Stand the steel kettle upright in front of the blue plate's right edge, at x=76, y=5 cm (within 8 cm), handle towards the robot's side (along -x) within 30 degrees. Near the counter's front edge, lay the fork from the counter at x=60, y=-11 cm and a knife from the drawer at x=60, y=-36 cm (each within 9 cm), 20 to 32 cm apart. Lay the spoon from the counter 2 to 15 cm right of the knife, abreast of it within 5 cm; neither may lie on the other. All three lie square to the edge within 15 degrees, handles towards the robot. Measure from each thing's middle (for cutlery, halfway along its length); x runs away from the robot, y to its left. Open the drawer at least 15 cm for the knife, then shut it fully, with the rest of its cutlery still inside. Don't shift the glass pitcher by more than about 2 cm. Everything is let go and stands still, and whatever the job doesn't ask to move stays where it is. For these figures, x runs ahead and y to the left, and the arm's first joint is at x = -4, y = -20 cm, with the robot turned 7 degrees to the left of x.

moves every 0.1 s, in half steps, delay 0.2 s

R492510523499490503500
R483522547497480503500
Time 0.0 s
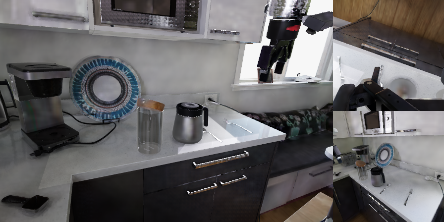C518 R580512397509597520422520440088e635459282

R467540586494462507493
R457556617492448508493
R448570642491436508489
R446574658490432507500
R443572671490428507491
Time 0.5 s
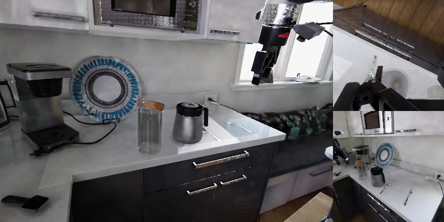C518 R575517408501598520433516427080e634454290

R441568676489428505495
R436568680490426507491
R433568682491426508495
R432568684491426508491
R432568686492426508495
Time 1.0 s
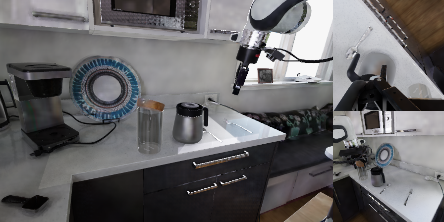C518 R565533437485598510476506403066e622442324

R434564685494430507491
R435564678493432505500
R442556658493438505494
R447548640493444505500
R461536613495456504500
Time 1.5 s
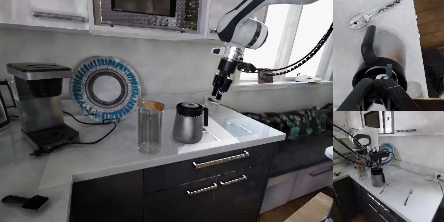C518 R555546465477597498517501401056e599445353

R469524590495464504500
R478508560498476505500
R482494538498486505500
R485486522498492505500
R488482512499496507500
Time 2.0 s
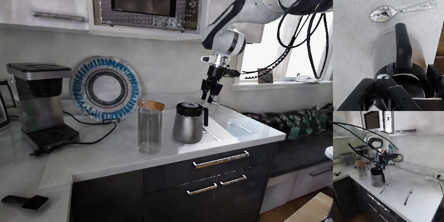C518 R551553478478597491535499406054e585455370

R490484507499496507500
R492486506499496507500
R493490505
R495494504
R497498503
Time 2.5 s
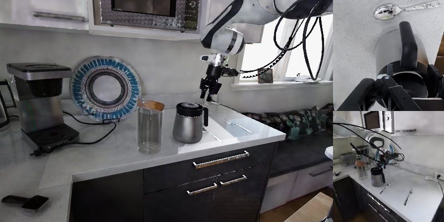C518 R550552480477597490538500407054e584457372

hold
hold
hold
hold
hold
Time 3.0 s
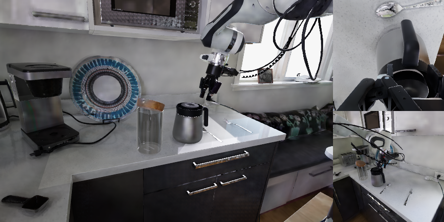C518 R549551480476597490538500408054e584457372

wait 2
R503522492500504500500
R503546486
R501574482
R499596483
R496596486
R498588490
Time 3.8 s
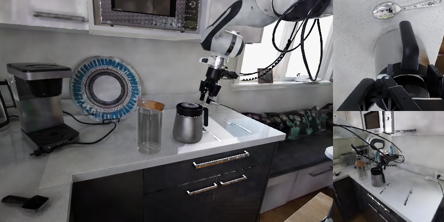C518 R549558479476596489537499407054e583458373

R495568493
R493550494
R485530491504502500494
R480516489504502500494
R484508489504502500494
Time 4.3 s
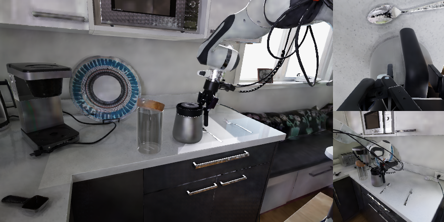C518 R548571478476596488537498407053e581461376

R492504491
R496504491
R497502493
R497502493
R496502491
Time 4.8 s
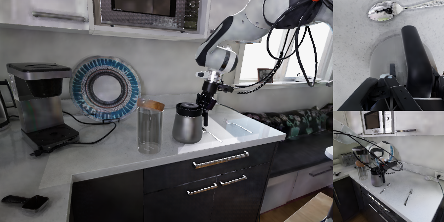C518 R546572478476596489538499407047e581461376

R495498489
R496494491
R497492493
R499494494
R501496497
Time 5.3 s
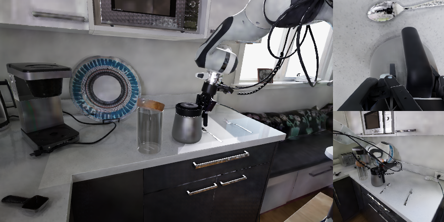C518 R545573477476597491536500407047e581461375

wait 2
R503502503
R503502503
R503502503
R503502503
R503502503
R503502503
R502502504
R503502503
R503502503
R502502504
R502502504
R502502504
R502502504500500500460
R502502504500500500460
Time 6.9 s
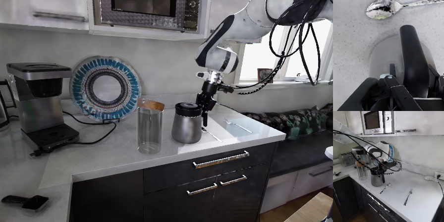C518 R545572476476597491536500407047e581460374

R502502504500500500460
R499502503500500500466
R498478501500500500471
R498452501500500500471
R498438501500500500471
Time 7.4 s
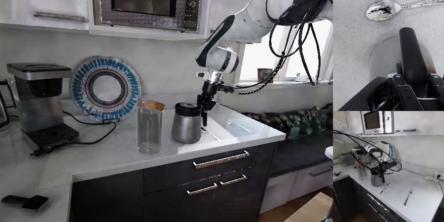C518 R546572476476597491536500407029e581460374

R498422501
R495426498
R494432496
R495440493
R497446493
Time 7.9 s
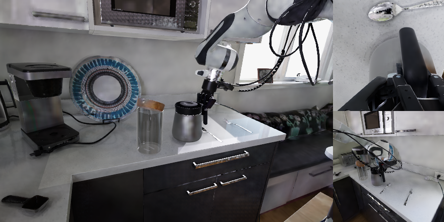C518 R546569477478597491536500407029e581459374

R497450493
R498454494
R498466494
R498482496
hold
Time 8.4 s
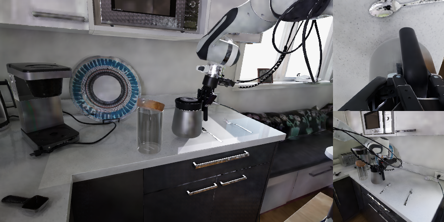C518 R546562477476597491536500407029e583458372

R499510498
R499514498
R500514500
R498512501
R497508503
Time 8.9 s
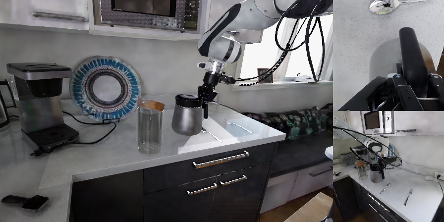C518 R546561476475596490536500407029e584457371

R497506503
R496502506
R496500506
R498498505
R483498507502510499490
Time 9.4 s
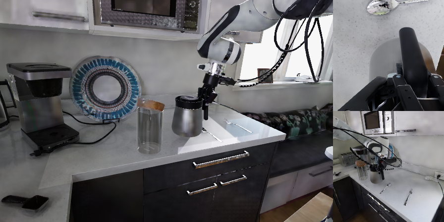C518 R546562476476597490536499407029e583457372

R471498508500518500490
R447500508500536500490
R428500509500548500490
R412502512501560502490
R402502514499566503490
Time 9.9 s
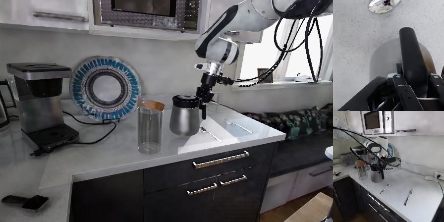C518 R541562477476597494523500403029e581457371

R400502515500570504490
R399502518500574504490
R398500522500574504490
R400498526502574504490
R402496531502574504490
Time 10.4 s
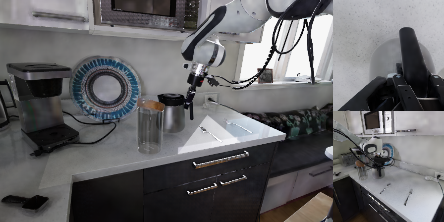C518 R522563478476597504480499402029e575459369

R404496535503574503490
R409498537504572500490
R415498539504568498490
R426500541506558498490
R437502540507550495490
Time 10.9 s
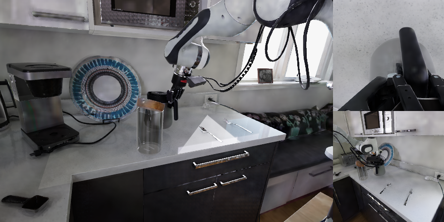C518 R506562478478597512442497418029e567463367

R460520539507536495490
R476534536507526495490
R492542532507514495490
R501542532507508495490
R501532528507504497490
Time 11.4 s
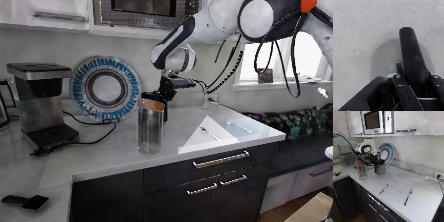C518 R495566480482597517423497436029e560469367

R499524527506502499490
R496514526506500499490
R496516521
R497514519
R499514518
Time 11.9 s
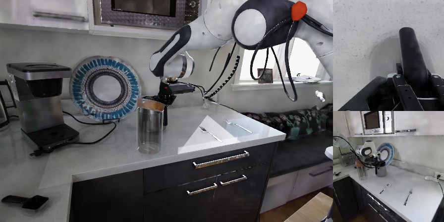C518 R495571481484597519422499438029e557472368

R498514516
R498514516
R498514516
R498514516
R500512515
R500512511
R502510506
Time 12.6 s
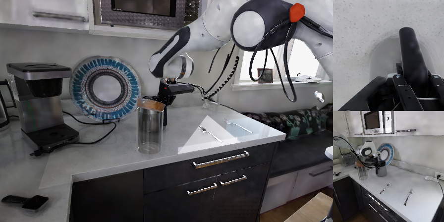C518 R495572483484597520422500438029e557473368

R503510501
R504510498
R503510497
R503510497
R503508497498500501522
R503508497498500501522
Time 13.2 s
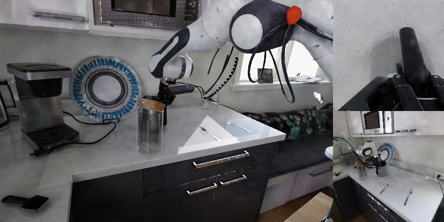C518 R495572484484597521421500438029e557474369

R503508497500500500522
R503506497500500500514
R504478489
R507450482
R519406472
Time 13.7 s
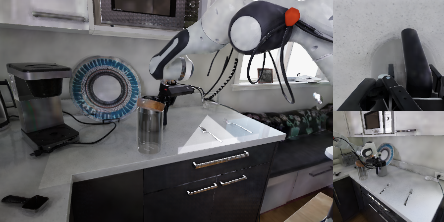C518 R495574484484597521421500439051e557473369

R532370462
R584384468493500494500
R630416474490500491500
R669472488486502488500
R685514500486502488500
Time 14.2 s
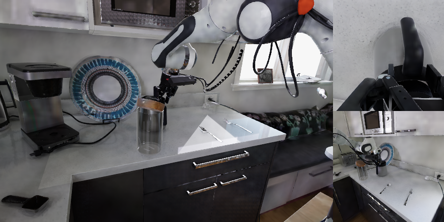C518 R498559485482596522421500438051e561469368

R689540508486500488494
R683548510486500488494
R674546510486498488494
R663542510487498490500
R658542512486498493500
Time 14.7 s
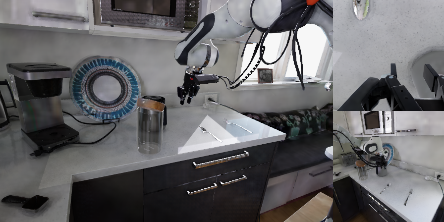C518 R533563492488598517419501441045e571464371

R655544516486498493500
R655546520486500493500
R654548523486500493500
R652548528487500495495
R648546534487500495495
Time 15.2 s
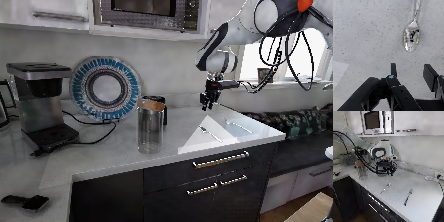C518 R565572498493599511419501442044e578466379

R645544538489500494494
R644544540489500494500
R635542540489498494500
R626540539488498497500
R607534536489498496500
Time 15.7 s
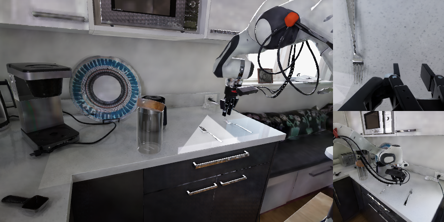C518 R592580504497600506418501443038e585472388

R591528535490500498500
R566520526492500497500
R546512521493498499500
R523504512495498498500
R507496506
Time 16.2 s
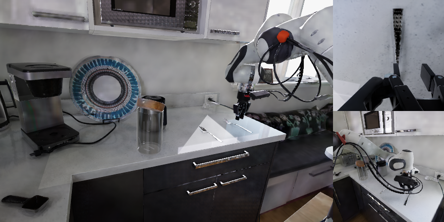C518 R614588510500600502417501444038e593481397

R496492502
R495490498
R496490495
R498492496
R503494497
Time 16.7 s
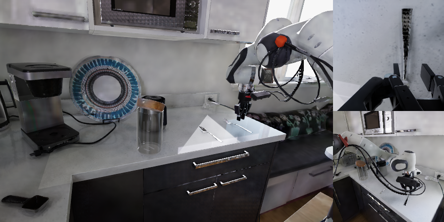C518 R614588511500600501418501443038e594483399

R506496498
R507498497
R507500497
R506500498
R504500498
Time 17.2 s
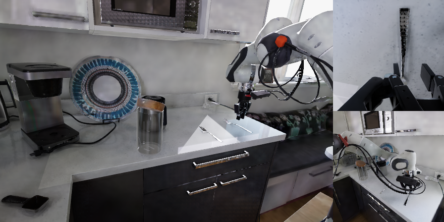C518 R614587511499600500418499443038e594483399

hold
hold
R499522503499498498493
R496542506499496498493
R495558509500494500494
R494566511
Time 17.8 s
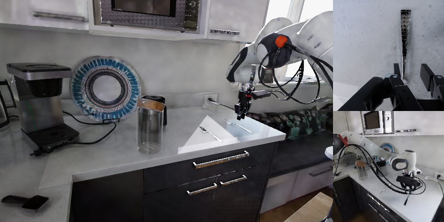C518 R615589511500600499418500443030e594485399

R494558516
R495546518
R495532518505498502500
R495524518506498504500
R494518516506498504500
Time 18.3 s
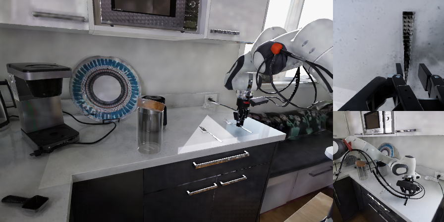C518 R615599510502600497419500441030e594489401

R494516516506498504500
R494512516506500504500
R494508516506500504500
R493506514506500504500
R493506514504500505500
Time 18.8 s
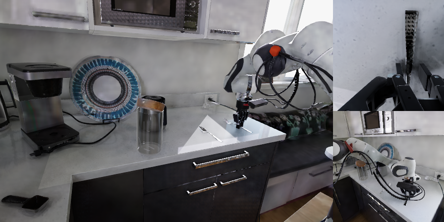C518 R615601510502600497419500441030e594491402

R493506514504500505500
R492506512504500505500
R495506509
R495506504
R496506502
R496506500
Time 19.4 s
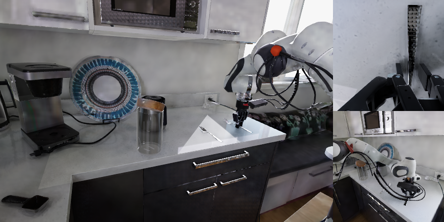C518 R614601512501600499419500441030e595491402

R496506500
R496506500501500502470
R496506500501500502470
R497506499501500502473
R498508496498500501483
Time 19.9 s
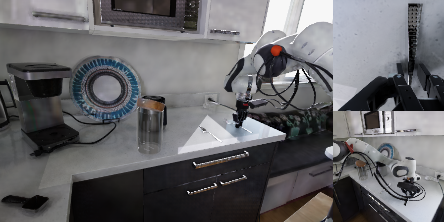C518 R614601513500600500419500441017e595491402

R497508493498500501491
R497508493498500501491
R497506493498500501491
R497508493
R497508493
R497508493
R497506493
R497506493
R497506493
R497488493
R497470493
R497450493
R499432492
R498424490
R500424485
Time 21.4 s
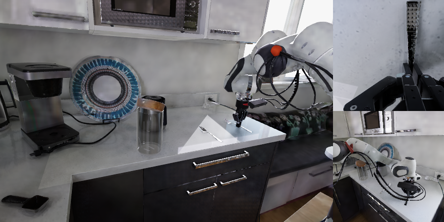C518 R614600514500600501419501441009e595491402

R502438480
R506454478493500499491
R509466476492500497491
R511472476494500496491
R512472477494500496491
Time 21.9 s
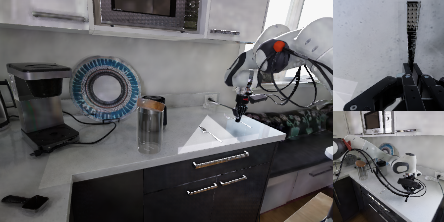C518 R612593515498600503419500441009e595488401

R512472477494500496491
R510474478494500496491
R505480482
R501488487
R498498490
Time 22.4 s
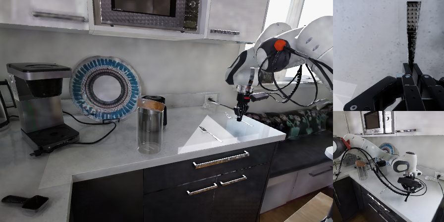C518 R614590513499600500420500440009e596486401

R498504494
R497506497
R498504501
R500502504
R502500506
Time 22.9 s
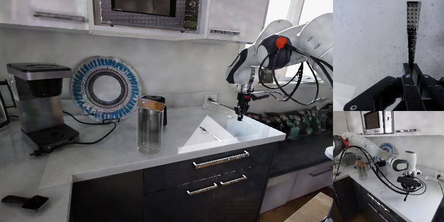C518 R614590511500600499420499440009e595485400

R503500507
R503500507
R501500506
R501502506
R500502504
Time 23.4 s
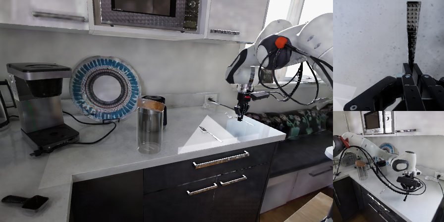C518 R614590511500600499419499441009e595485400

R500502504
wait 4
R476502491
R451502478500504500491
R408502455500508500491
R376500434500510500491
R351494412498512501491
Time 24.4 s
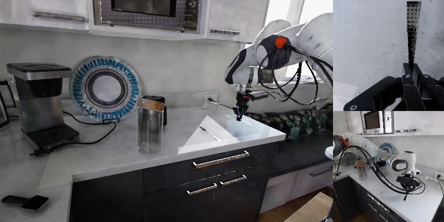C518 R610590511501600500418500442009e592483398

R341490399499512503491
R339488391499514503491
R345486388499514503491
R349488387499514503491
R351488388499516503491
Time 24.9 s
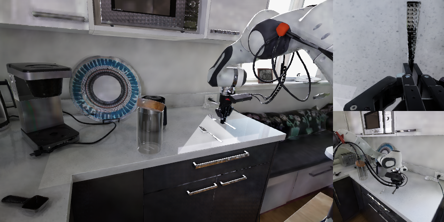C518 R579591498501600500414501448009e581476389

R353490391499516503491
R354490393499516503491
R359490400499514503491
R366490406498514501491
R384494419500514500491
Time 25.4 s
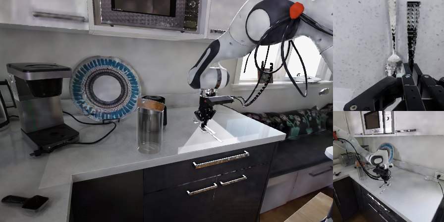C518 R551591483501600500411501455009e572470379

R402496429500512500491
R440518452500510500491
R470538467498506501492
R497546484
R511550495
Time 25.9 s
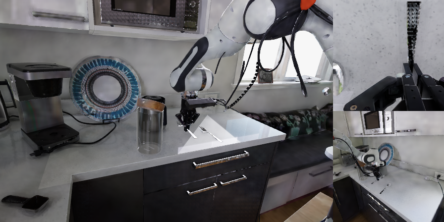C518 R527592469500600500408500461009e566468373

R511546500
R507540501
R503532501
R500524500
R498516501
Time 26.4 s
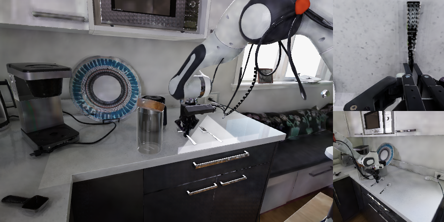C518 R529599468502600500408502461009e564471374

R498510501
R498508501498504505492
R498508501498504505492
R498508501498504505492
R498508501
R500508500
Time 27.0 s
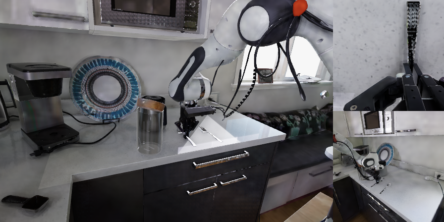C518 R529601468502600501408502461009e564471375

R500506500
R499506498
R499506498
R499506498498500501517
R499506498498500501517
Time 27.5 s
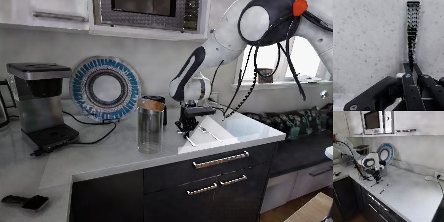C518 R529601469501600500407501462009e564471375

R499506498498500501517
R502506499498500501507
R500506500
R500506500
R500506500
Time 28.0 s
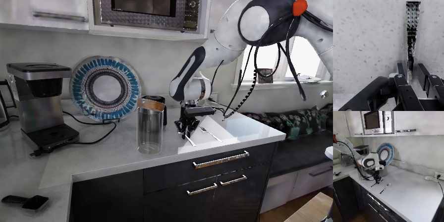C518 R529601469500600500407500463026e565471375

R500506500
R500506500
R500506500
R500506500
R500506500
R500506500
R500484500
R500460500
R521430504500496500500
R543402508500494500500
R591408515497488499500
R634428518497480497500
R655454516497478497506
R657472511496478495506
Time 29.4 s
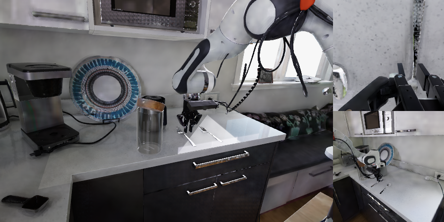C518 R535591473498600502408499461026e569467375

R632480504496480495507
R608480499498480494500
R578480495498482496500
R560480494498484496500
R537480490500488496500
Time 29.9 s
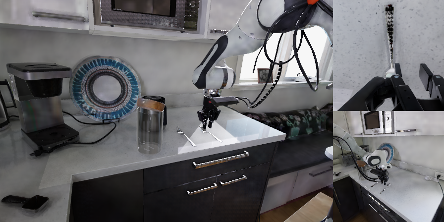C518 R559589478499600500412499453033e578464377

R523480488500492496500
R514482487500492496500
R512482486501494497500
R510482487501494497500
R510482487501494497500
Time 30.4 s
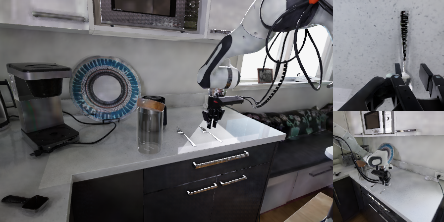C518 R563589478499600500413499451033e580463377

R509484490501494497500
R505488491
R504494494
hold
hold
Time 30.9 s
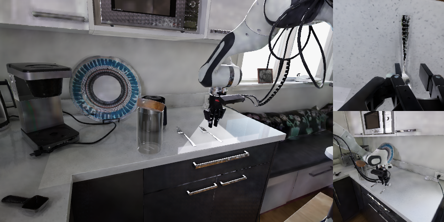C518 R564587477499600500414500449033e581461376

R502504504
R501504506
R501502506
R501502506
R500504504
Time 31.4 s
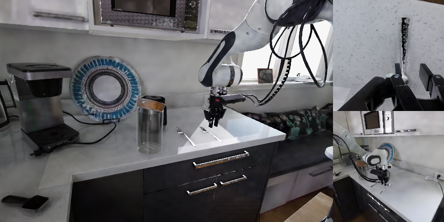C518 R564587476500600500414500449033e581461375

R498504505
R498504505
R498504505
R500504504
R500502504
R498502505
R498500505
R497498503
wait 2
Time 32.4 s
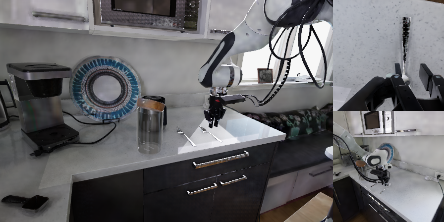C518 R564587477500600500414500448033e581461375

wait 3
R499522503498498501500
R498544505
R496558506498496501500
R493566509
R491560508
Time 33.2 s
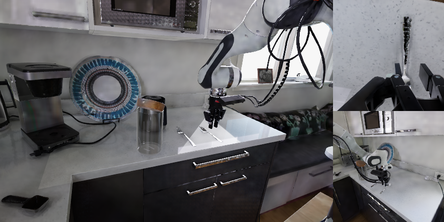C518 R565590477502600500415501448033e580463377

R491548508
R492534508501500506500
R492524508501500506500
R491518508501500508500
R490516507501500508500
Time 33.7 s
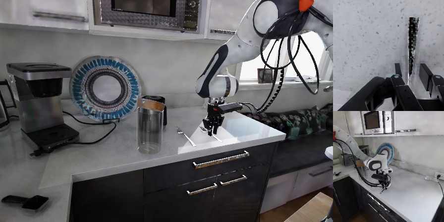C518 R565599477504600499415503447033e577467380

R489512505501500508500
R491508504501500508500
R491506504501500508500
R491506504501500508500
R493506503501500506500
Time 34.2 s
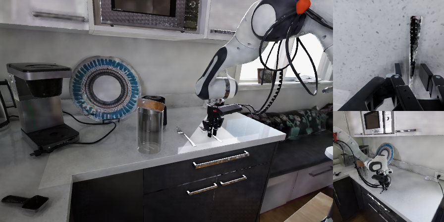C518 R565601477503600500416503447033e577468381

R493506503501500506500
R494506501
R494504501
R494504501
R496504500
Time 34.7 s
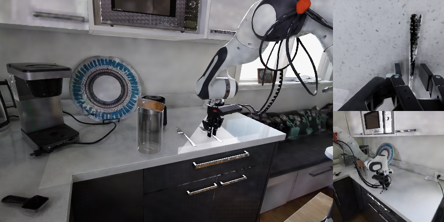C518 R564601478502600500416501446033e577468381

R495504498
R497504497
R497504497
R498504496500500500467
R498504496500500500467
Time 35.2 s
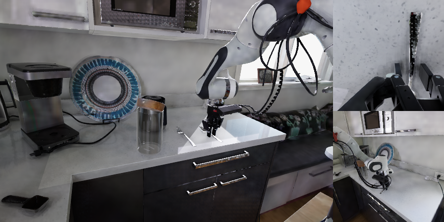C518 R564601478501600500416500447033e578468382

R499504498500500500469
R503506497498500501480
R502506495498500501490
R501506493498500501493
R501506493498500501493
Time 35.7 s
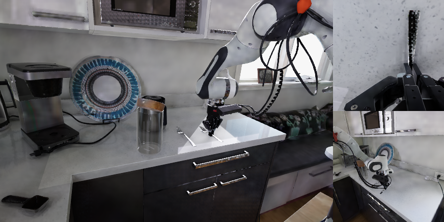C518 R564601479500600501415500447007e578468381

R501506493498500501494
R501506493
R501506493
R501506493
R501506493
R501506493
R501506493
R501488493
R499470494
R499450494
R499432494
R501424493
R503422492
R509436490
R513452490
R517464488497500493494
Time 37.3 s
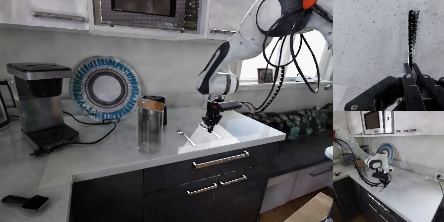C518 R562594479497600501415498447007e579466380

R518472490497500493494
R518472490497500493494
R518472490497500493494
R514474492498502494494
R506478493
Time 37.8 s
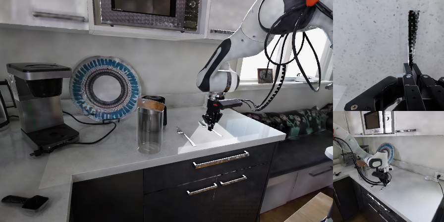C518 R563592479499600500416499446007e580464379

R499488494
R498498494
R500504496
R503508497
R504506498
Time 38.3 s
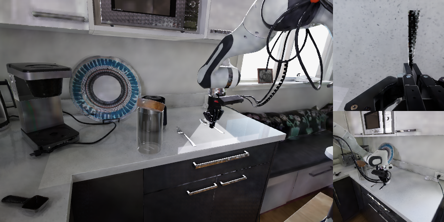C518 R563589478500600499415500447007e581463377

R503504501
hold
R500502504
R500500504
R500500504
R500500504
R500500504
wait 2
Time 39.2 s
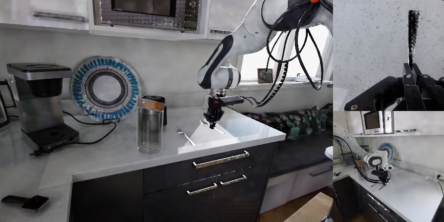C518 R564589478500600499415500447007e581463378

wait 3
R520502511500502500494
R540502522500504500494
R577502543500510500494
R606504559500512500493
R627504576500514500494
R637506585499514503493
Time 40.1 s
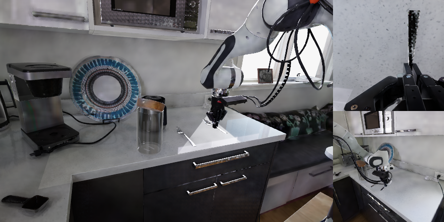C518 R572589481501600500413501451007e583463379

R625506583497514503493
R612508578497514503493
R581518567495510504493
R560528557496508506493
R526546541496504506493
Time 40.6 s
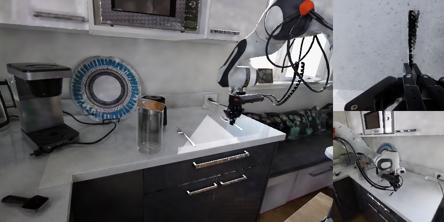C518 R599589494503600502408503461007e590468387

R504560529496500506493
R489560520496498506493
R481554517497498508493
R482542519499498507493
R485532520501498508493
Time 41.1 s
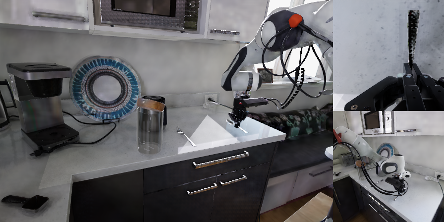C518 R604596496503600499407503463007e591474392

R487526521501498508493
R488524518501498508493
R487518516501498508493
R487514516501498508493
R487510516501498508493
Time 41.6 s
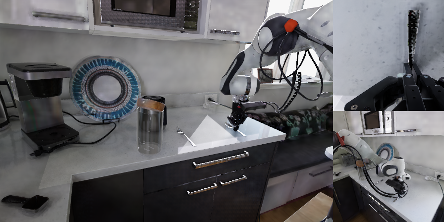C518 R604600497504600499407503463007e591476394

R487510514501498508493
R487510514501498508493
R487510514501498508493
R490510513501500506493
R493508509
R495508504
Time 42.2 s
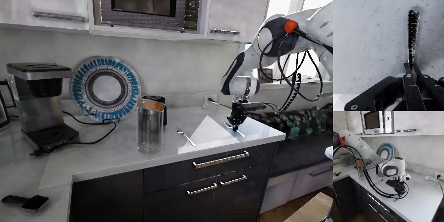C518 R603601498501600500407501462007e591477394

R496508500
R497508497
R498508496
R498508494
R498508494
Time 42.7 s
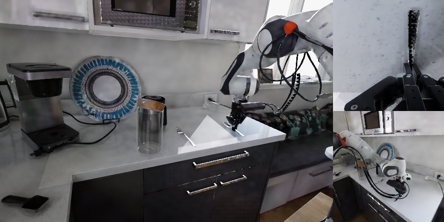C518 R603601499500600501407500463007e592478395

R498508494497500499518
R498508494497500499518
R498508494497500499518
R504508494497500499509
R500500500500500500500
hold
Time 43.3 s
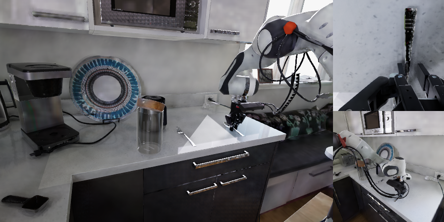C518 R601601499499600501407500462025e592478395

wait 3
R502474495
R504448489
R511424469500510509500
R517402445499518518500
R523412422497530528500
R526430404495536535500
R521454393495538539500
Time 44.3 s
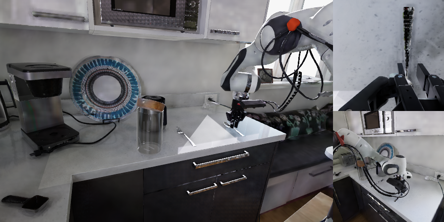C518 R603594499494600502405495468026e594474392

R514472391495538539500
R510478391495536539500
R508480397497536538500
R508478398499538538500
R509476400499538538500
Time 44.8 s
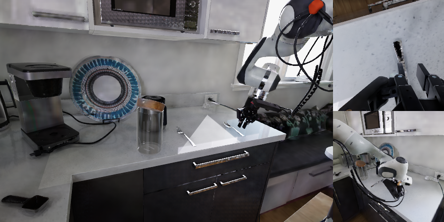C518 R608591486470595504405471492026e603464386

R511476399499538538500
R511476399499538538500
R509478400499538538500
R507478401499536538500
R503484405497536538500
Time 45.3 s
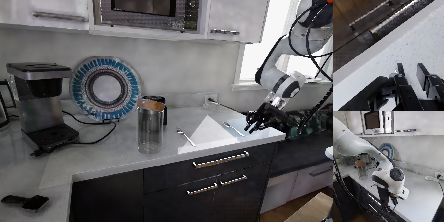C518 R612592474451586514415449515026e610459381

R500488409497536538500
R496500415497538538500
R494510420497538538500
R489526429497538538500
R486538438497536538500
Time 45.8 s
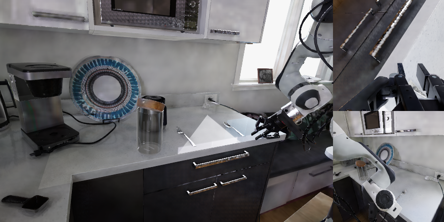C518 R614594462437573527436431534026e616458379

R483560451497536538507
R481578460497536538507
R484564468497526528506
R478570475496524526500
R475570482497524528500
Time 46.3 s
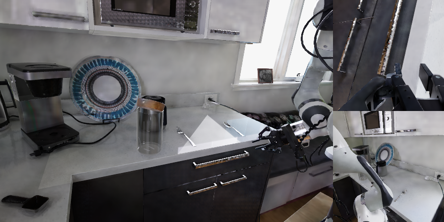C518 R613605456430557543462419546033e621463383

R478548490496518521500
R470544502498512516500
R466536512498508510500
R463524516499504507500
R461520515
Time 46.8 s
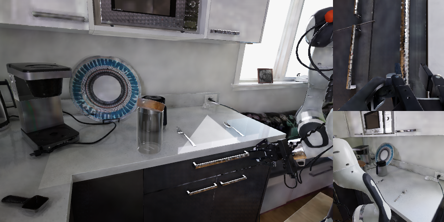C518 R609616456429549551477416550033e625472391

R467516510
R471514508
R476512504
R481510497
R482510495
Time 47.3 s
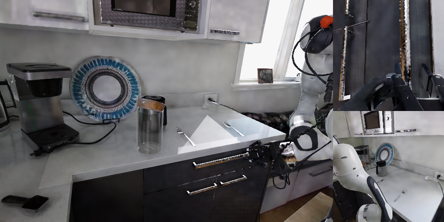C518 R603619461428546552481415549033e624476394

R484510494495500498500
R482512495494500496500
R482514495494498496500
R483512492494498496500
R487510490494498496500
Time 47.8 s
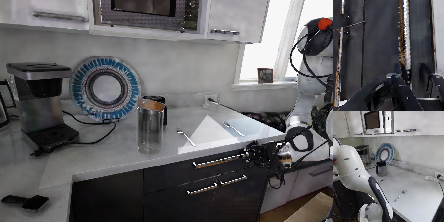C518 R600620463428546553481415549033e624478395

R493508488494498496500
R496506486494498496500
R498504486494500496500
R497504484494500496500
R495502485494500496500
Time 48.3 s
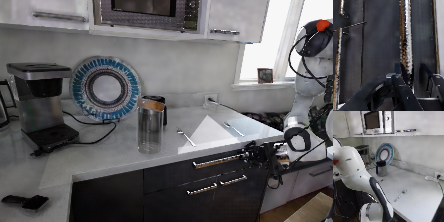C518 R599621463428546552481415549033e623479396

R496498486
R497496488
R500492491
R505490496
R504488498
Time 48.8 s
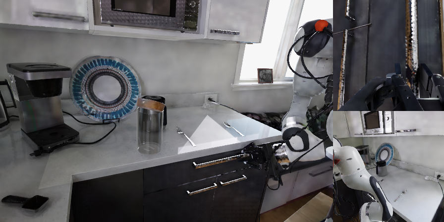C518 R598623462429549551479416550033e622478396

R503488501
R500492500
hold
hold
hold
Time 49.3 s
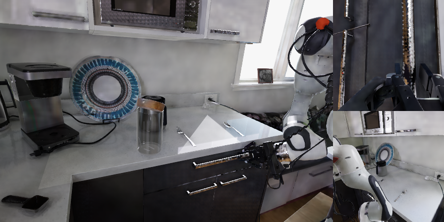C518 R599621461429549551480416551033e622477396

hold
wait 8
R500504500501498502468
R500504500501498502468
R500502500501498502470
R501502502501498502481
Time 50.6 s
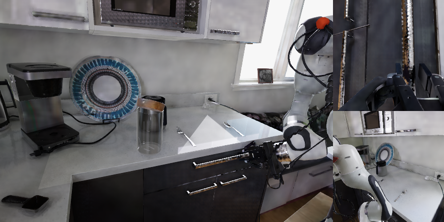C518 R599621461429549551480417551020e622477395

R507502482500498500482
R516504461497498499482
R528504433489498496482
R538504407482498493490
R548504384471500489490
R553506370462500484490
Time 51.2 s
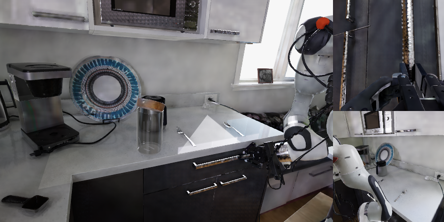C518 R600621459429549550479417552018e622476394

R551506376460502483490
R551506376458502479490
R551508376458502479490
R548508379458500479490
R549508376461500480490
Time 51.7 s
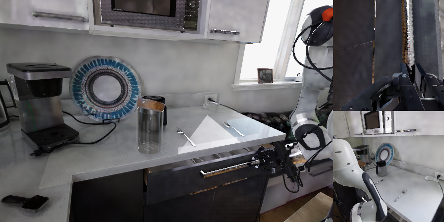C518 R607621442432562539474430566017e621469390

R550510374463500481490
R550510374466502482490
R550510374469502483490
R548510379471502484490
R544510390477500486490
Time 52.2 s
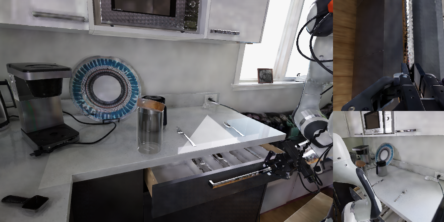C518 R613621426437572527469444577015e620463384

R539510403479500487490
R529510422484500489490
R525510432487500490490
R524510440487500490490
R521510443488498492490
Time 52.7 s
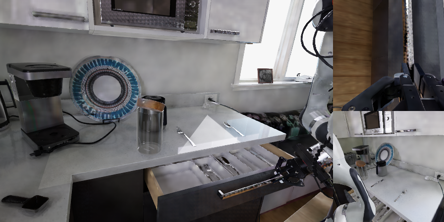C518 R618621415439576522468451581014e620460381

R521510443488498492490
R519510444490500491490
R520510446490500491490
R520510446490500491490
R519510448491498493490
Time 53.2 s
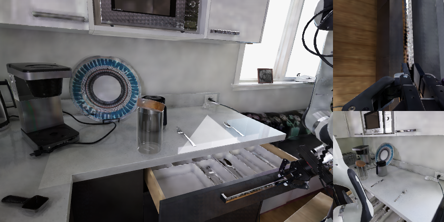C518 R620621411440577520468453582014e621460380

R517510453491498493490
R515510459492498492490
R514510461493498494490
R513510464493498494490
R513510464493498494490
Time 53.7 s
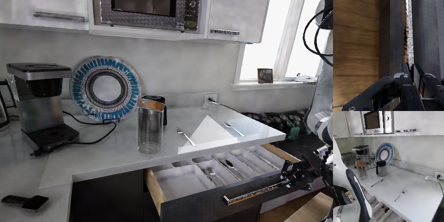C518 R621621409440578520468454583014e621459380

R513510464493498494490
R513510464493498494490
R513510464493498494490
R513510464493498494514
R513510464493498494514
R513510464493498494514
R509506470494500496506
R517482473
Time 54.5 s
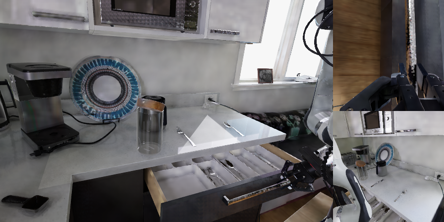C518 R621622407441579518467456583028e621459380

R529460472
R547426482499490492500
R560396498503482486500
R558394527510470478500
R542402556514458472500
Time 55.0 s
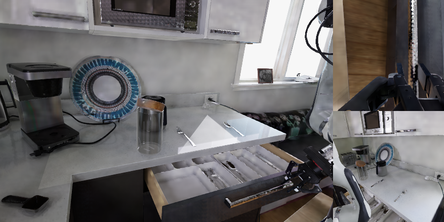C518 R628618404443581512460460583028e621456376

R524420570515450469500
R515438576513444468500
R518454582512444467500
R523466584512444467500
R526480585512442467500
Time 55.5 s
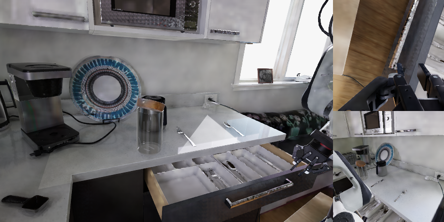C518 R636605414457590502430465562028e618449365

R525490587512442467500
R524506590512440467500
R523522593510440467500
R522538595510438467500
R522548597509436466500
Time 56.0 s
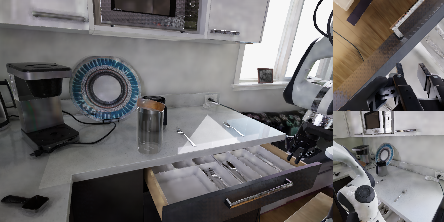C518 R641602428478598498407480531028e613450367

R523554599509436466500
R524556601507434466500
R522552597508438468495
R521548593507442471495
R518542582507450475500
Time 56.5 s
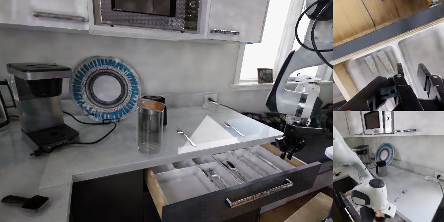C518 R645609442499600499400499497027e609456377

R516536572506456478500
R512526558505464482500
R508520549503472488500
R504510535503480492500
R502504525500488496500
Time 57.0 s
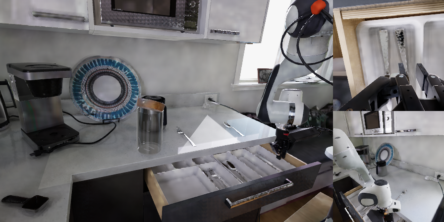C518 R648617454515599505406515469023e605465387

R501498517501492497500
R499496513502494499500
R498496512
R498496512
R498496510
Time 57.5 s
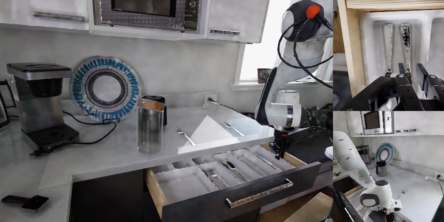C518 R649617456516599506407517466023e604467389

R499498507
hold
hold
hold
hold
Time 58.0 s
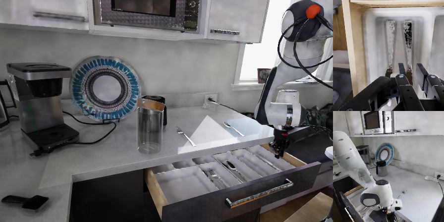C518 R649617458516598507408518465023e605467389

R498512505495496509500
R498520510490494517500
R498536516485490531500
R503546523481488541500
R505560526483488542500
R503572527487490540500
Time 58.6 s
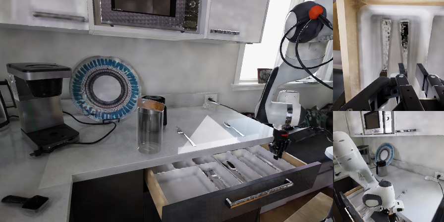C518 R648620458509600502409509459023e609469390

R492582523491494530500
R483590516495498519500
R479578511498500512500
R475564508500502509500
R483546512501502506500
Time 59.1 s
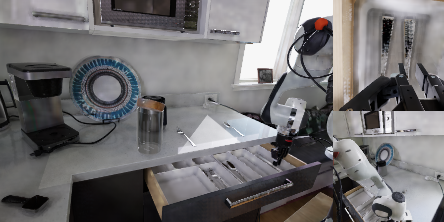C518 R649632460492600494412490454023e621478396

R490532511502504506500
R497524512504504505500
R498518510504504505500
R497512508504504505500
R497508508504504505500
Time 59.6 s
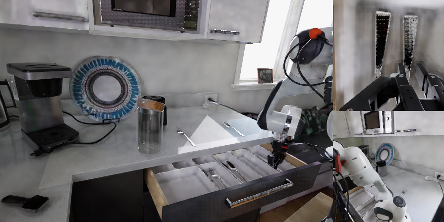C518 R647641460491599492412488453023e622484400

R497506508504504505500
R496506506503504503500
R496506506503504503500
R496506506503504503500
R496506506
R497506503
R497506503
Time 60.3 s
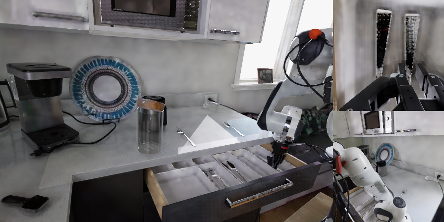C518 R647641461490599493412488454023e622485400

R496506502
R496506502
R496508502501500502494
R496510502501500502494
R496512502501500502489
R496512500499502503495
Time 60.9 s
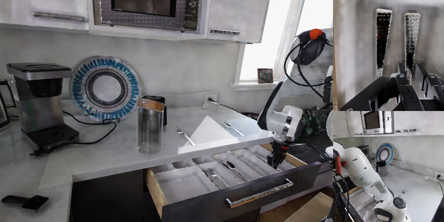C518 R647641461490599494412488454017e623485400

R495512498499502503485
R495512498498500501488
R495512498498500501488
R495512498498500501488
R495512498
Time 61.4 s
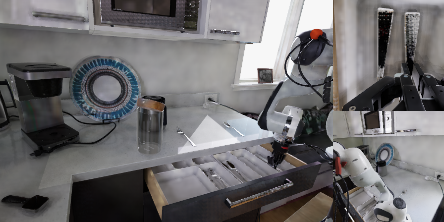C518 R647641462490599495412488455013e622484399

R495512498
R495512498
R495512498
R495512498
R495512498
R495512498
R497488499
R500464500
R504436498492500497490
R507410497485500496490
R510386489470500487490
R513374486458502479490
R512380482457502475490
R512392482458504474490
R514416481464504476490
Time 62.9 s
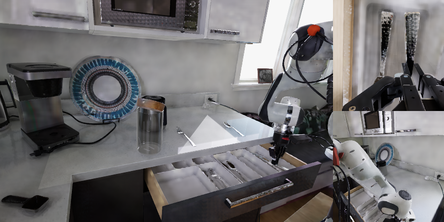C518 R649627462494598481412486455013e618480398

R520434481469504479490
R521454482478504484490
R521468484486504487490
R520478485490504487490
R518482486491504489490
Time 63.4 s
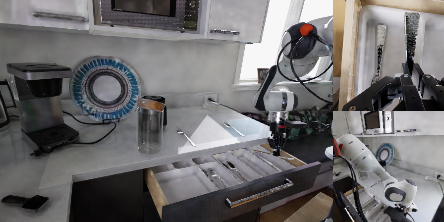C518 R648617462500595468411485456013e613479397

R516482487491504489490
R514480487491504489490
R511482491494502492490
R505488496498502494490
R501492497
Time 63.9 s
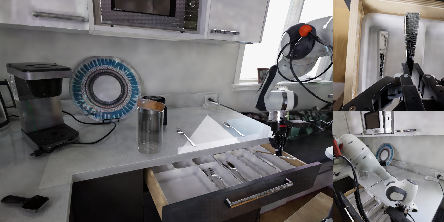C518 R651616460504593464410487458013e612479398

R500494496
R500496496
R499496498
R499496498
R497496499
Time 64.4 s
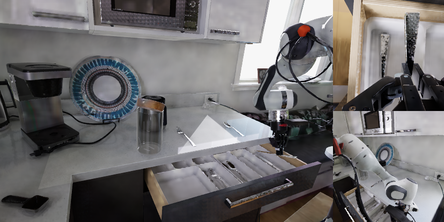C518 R651615460505593464410489459013e611479398

R497496497
R497498497
R497498497
R498500496
R498500496
R498502496
R498502496
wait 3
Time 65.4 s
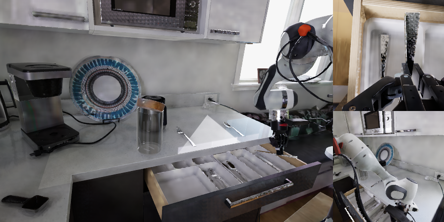C518 R651615460505593464410489459013e612478397

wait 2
R505490481
R510480457
R517466429
R525454411
R526444399
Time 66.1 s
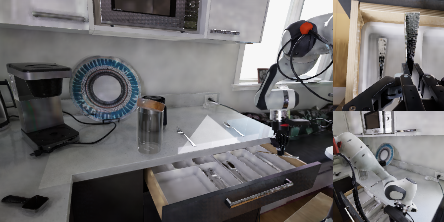C518 R651614456504593463409488459013e612474395

R526440393
R507422410512500503490
R489408429520502507490
R464392457531504511490
R448380477537504515490
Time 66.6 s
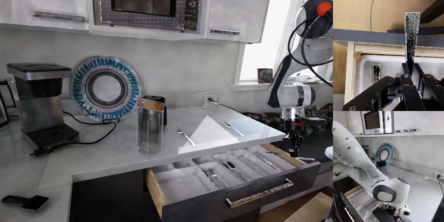C518 R655604440502594465409487460013e613461382

R425394508535506515490
R405410532532506514490
R380448569525506513490
R365482595519506509490
R360506615513506505490
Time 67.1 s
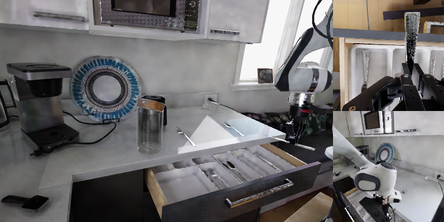C518 R643585441494598483410488459013e613449365

R361518628508508503490
R368522638506508504490
R371526645506508504490
R374528648505508502490
R372530647505510502490
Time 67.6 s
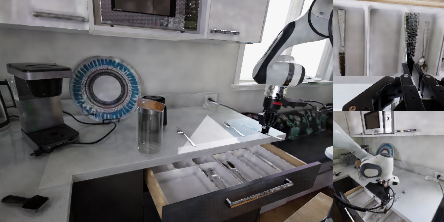C518 R616583458491599491410488458013e607450368

R378530640503510503490
R382528631502508504490
R404536611500508504490
R421544595500508504490
R450562570499508503490
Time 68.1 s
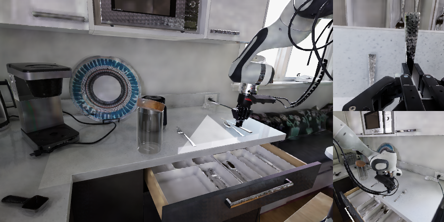C518 R594585479490599495410489458013e601458379

R470576548497506503490
R484576533496506502490
R489570529499506503490
R490556528
R490546528
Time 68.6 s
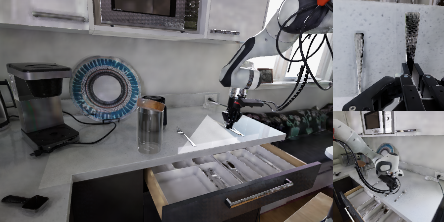C518 R588593484490599494410488459013e598465386

R490538526
R491534526
R491530526
R491526526
R492522523
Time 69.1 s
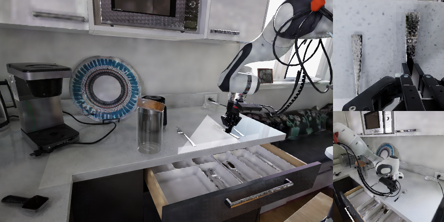C518 R588598484490599494409489460013e597468388

R492520523
R492520523
R492520523
R493518520
R497514514
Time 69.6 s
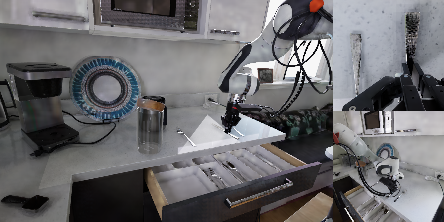C518 R588599486489599495409488461013e597469389

R500508509
R502506504
R504506498
R505506496
R504506494
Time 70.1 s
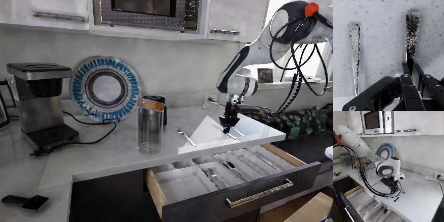C518 R587600488488599496409487461013e597471391

R504506494
R504502494499500498514
R504498494499500498513
R504498494499500498513
R506496493499500498505
R509472485
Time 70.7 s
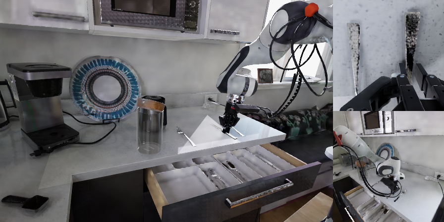C518 R587600488488599496409487461023e597471391

R512446477
R528426440
R541410399
R559426350496498500494
R572448314496498502494
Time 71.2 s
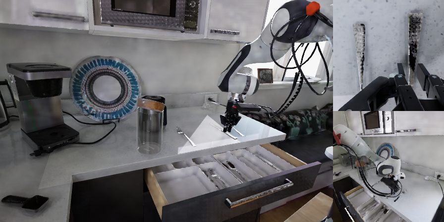C518 R590597487488599496408488462026e598467387

R580470293496500502491
R582484286
R580490287501500502493
R574490289
R572488293502500506494
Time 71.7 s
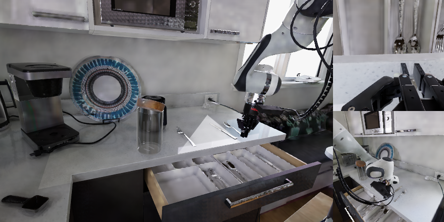C518 R605595458488599493408486462015e604454373

R569486296502500506500
R568486300505500507493
R566488304505500507500
R560494315507500506493
R554500327506500504500
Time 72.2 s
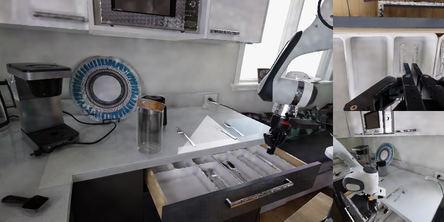C518 R620597428487599491408484463007e610446359

R539520359506500504500
R525540387
R509564426
R500582454
R498598475
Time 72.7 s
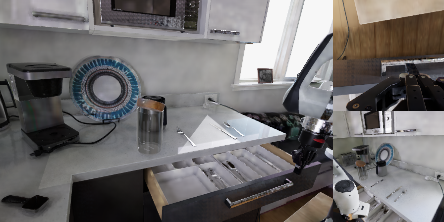C518 R631602403483598493408482464002e614443350

R496610486496494495499
R494602502496494495499
R495590513497496497499
R493560529
R490532543
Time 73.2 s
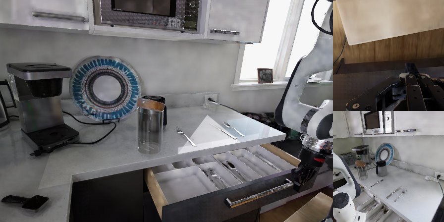C518 R630620398483598494409482464002e611451369

R485510557
R478498564505500502499
R464492583512500508499
R450490600516500513499
R438490629521500517499
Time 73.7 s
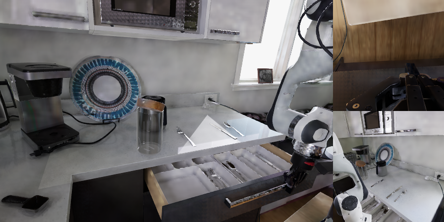C518 R629625406484599494409483462002e611458379

R430490646524500520499
R427488654527498523499
R428488655527498523499
R429488653527498523499
R432486649527498523499
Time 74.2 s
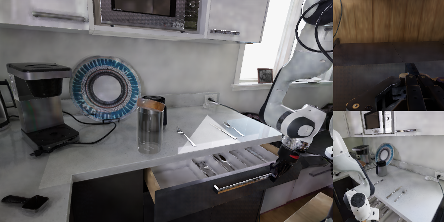C518 R620625426476597506411480460002e612461383

R439486635524498520499
R444486622521498519499
R453486599517498514499
R462486578514500512499
R469486564508500508499
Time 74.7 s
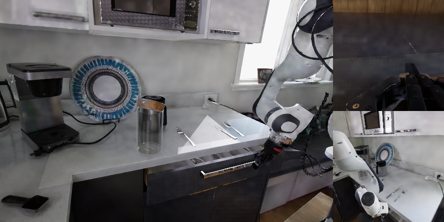C518 R611626447467593517413477457002e613465387

R471484554505500507499
R474484551504500505499
R474484551
R472482551
R472482551
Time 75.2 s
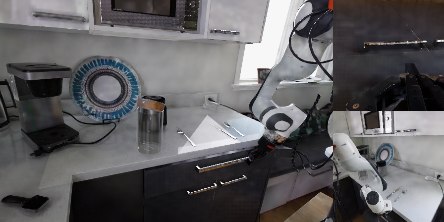C518 R608626455465591520414477456002e613468390

R475482543
R479482533
R484482522
R485482515
R488482512
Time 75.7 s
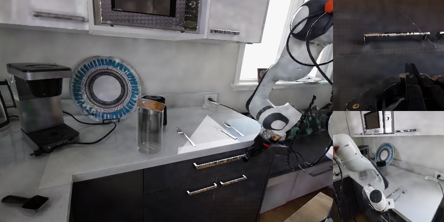C518 R607626459464591521414477456002e612470391

R488482512
R488482512
R489484509
R492484506
R500476485
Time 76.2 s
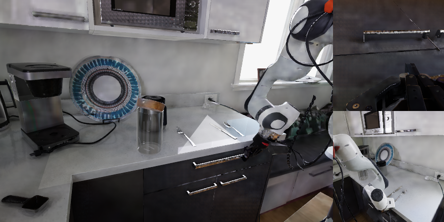C518 R606626460465591520414476456002e612470391

R507468466
R518438440501500502514
R528410414501500502513
R535374400501500502539
R536346391501498502529
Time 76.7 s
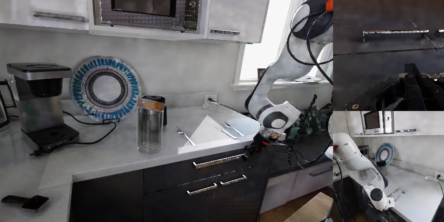C518 R607622459465591521413476456014e612466387

R532338392499498503540
R525342396499500503540
R519364403499502503540
R515386409498502501537
R511414419496500502534
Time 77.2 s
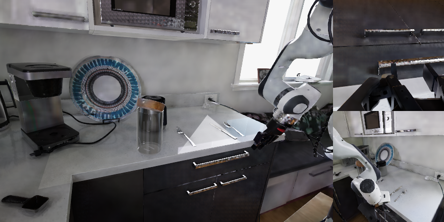C518 R612600450464591522414477455049e612451370

R508436429496500502525
R506462443496500502515
R505482452498502501505
R505494461
R505500465
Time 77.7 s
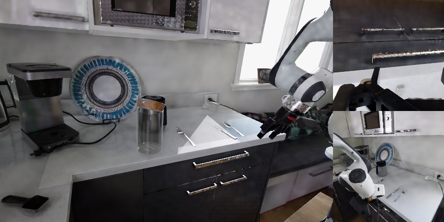C518 R614586443464591522414476455088e611443353

R506500469
R505500472
R506498473
R503496481
R502496490
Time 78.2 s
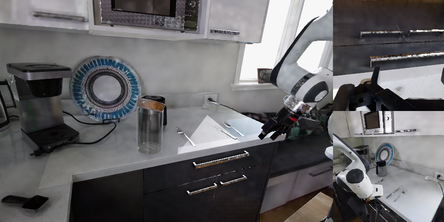C518 R614586440464591521414476456088e611443351

R501496497
hold
hold
R499504503
R499504503
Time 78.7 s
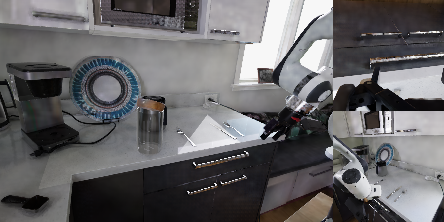C518 R614585438464591521414476456088e611442348

R499504503
R499504503
R499504503
R499504503
R499504503
R499504503
R499504503
R500502504
R500500504
R500500504
R500498504
R500500504
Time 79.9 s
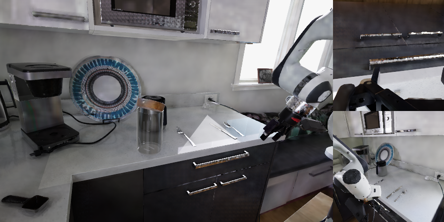C518 R614585438464591521414476456088e611442349

hold
hold
hold
hold
hold
hold
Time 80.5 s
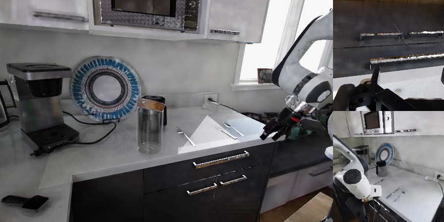C518 R614585438464591521414476456088e611442349

hold
hold
hold
hold
hold
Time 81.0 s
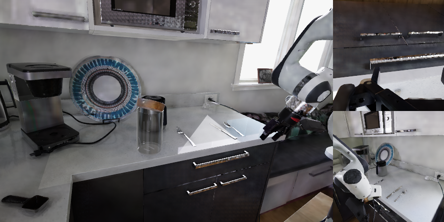C518 R614585438464591521414476456088e611442349

hold
hold
hold
hold
hold
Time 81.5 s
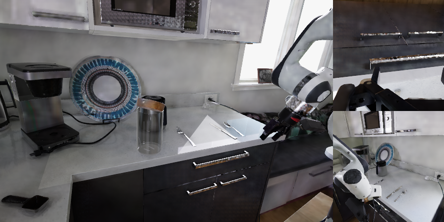C518 R614585438464591521414476456088e611442349

done
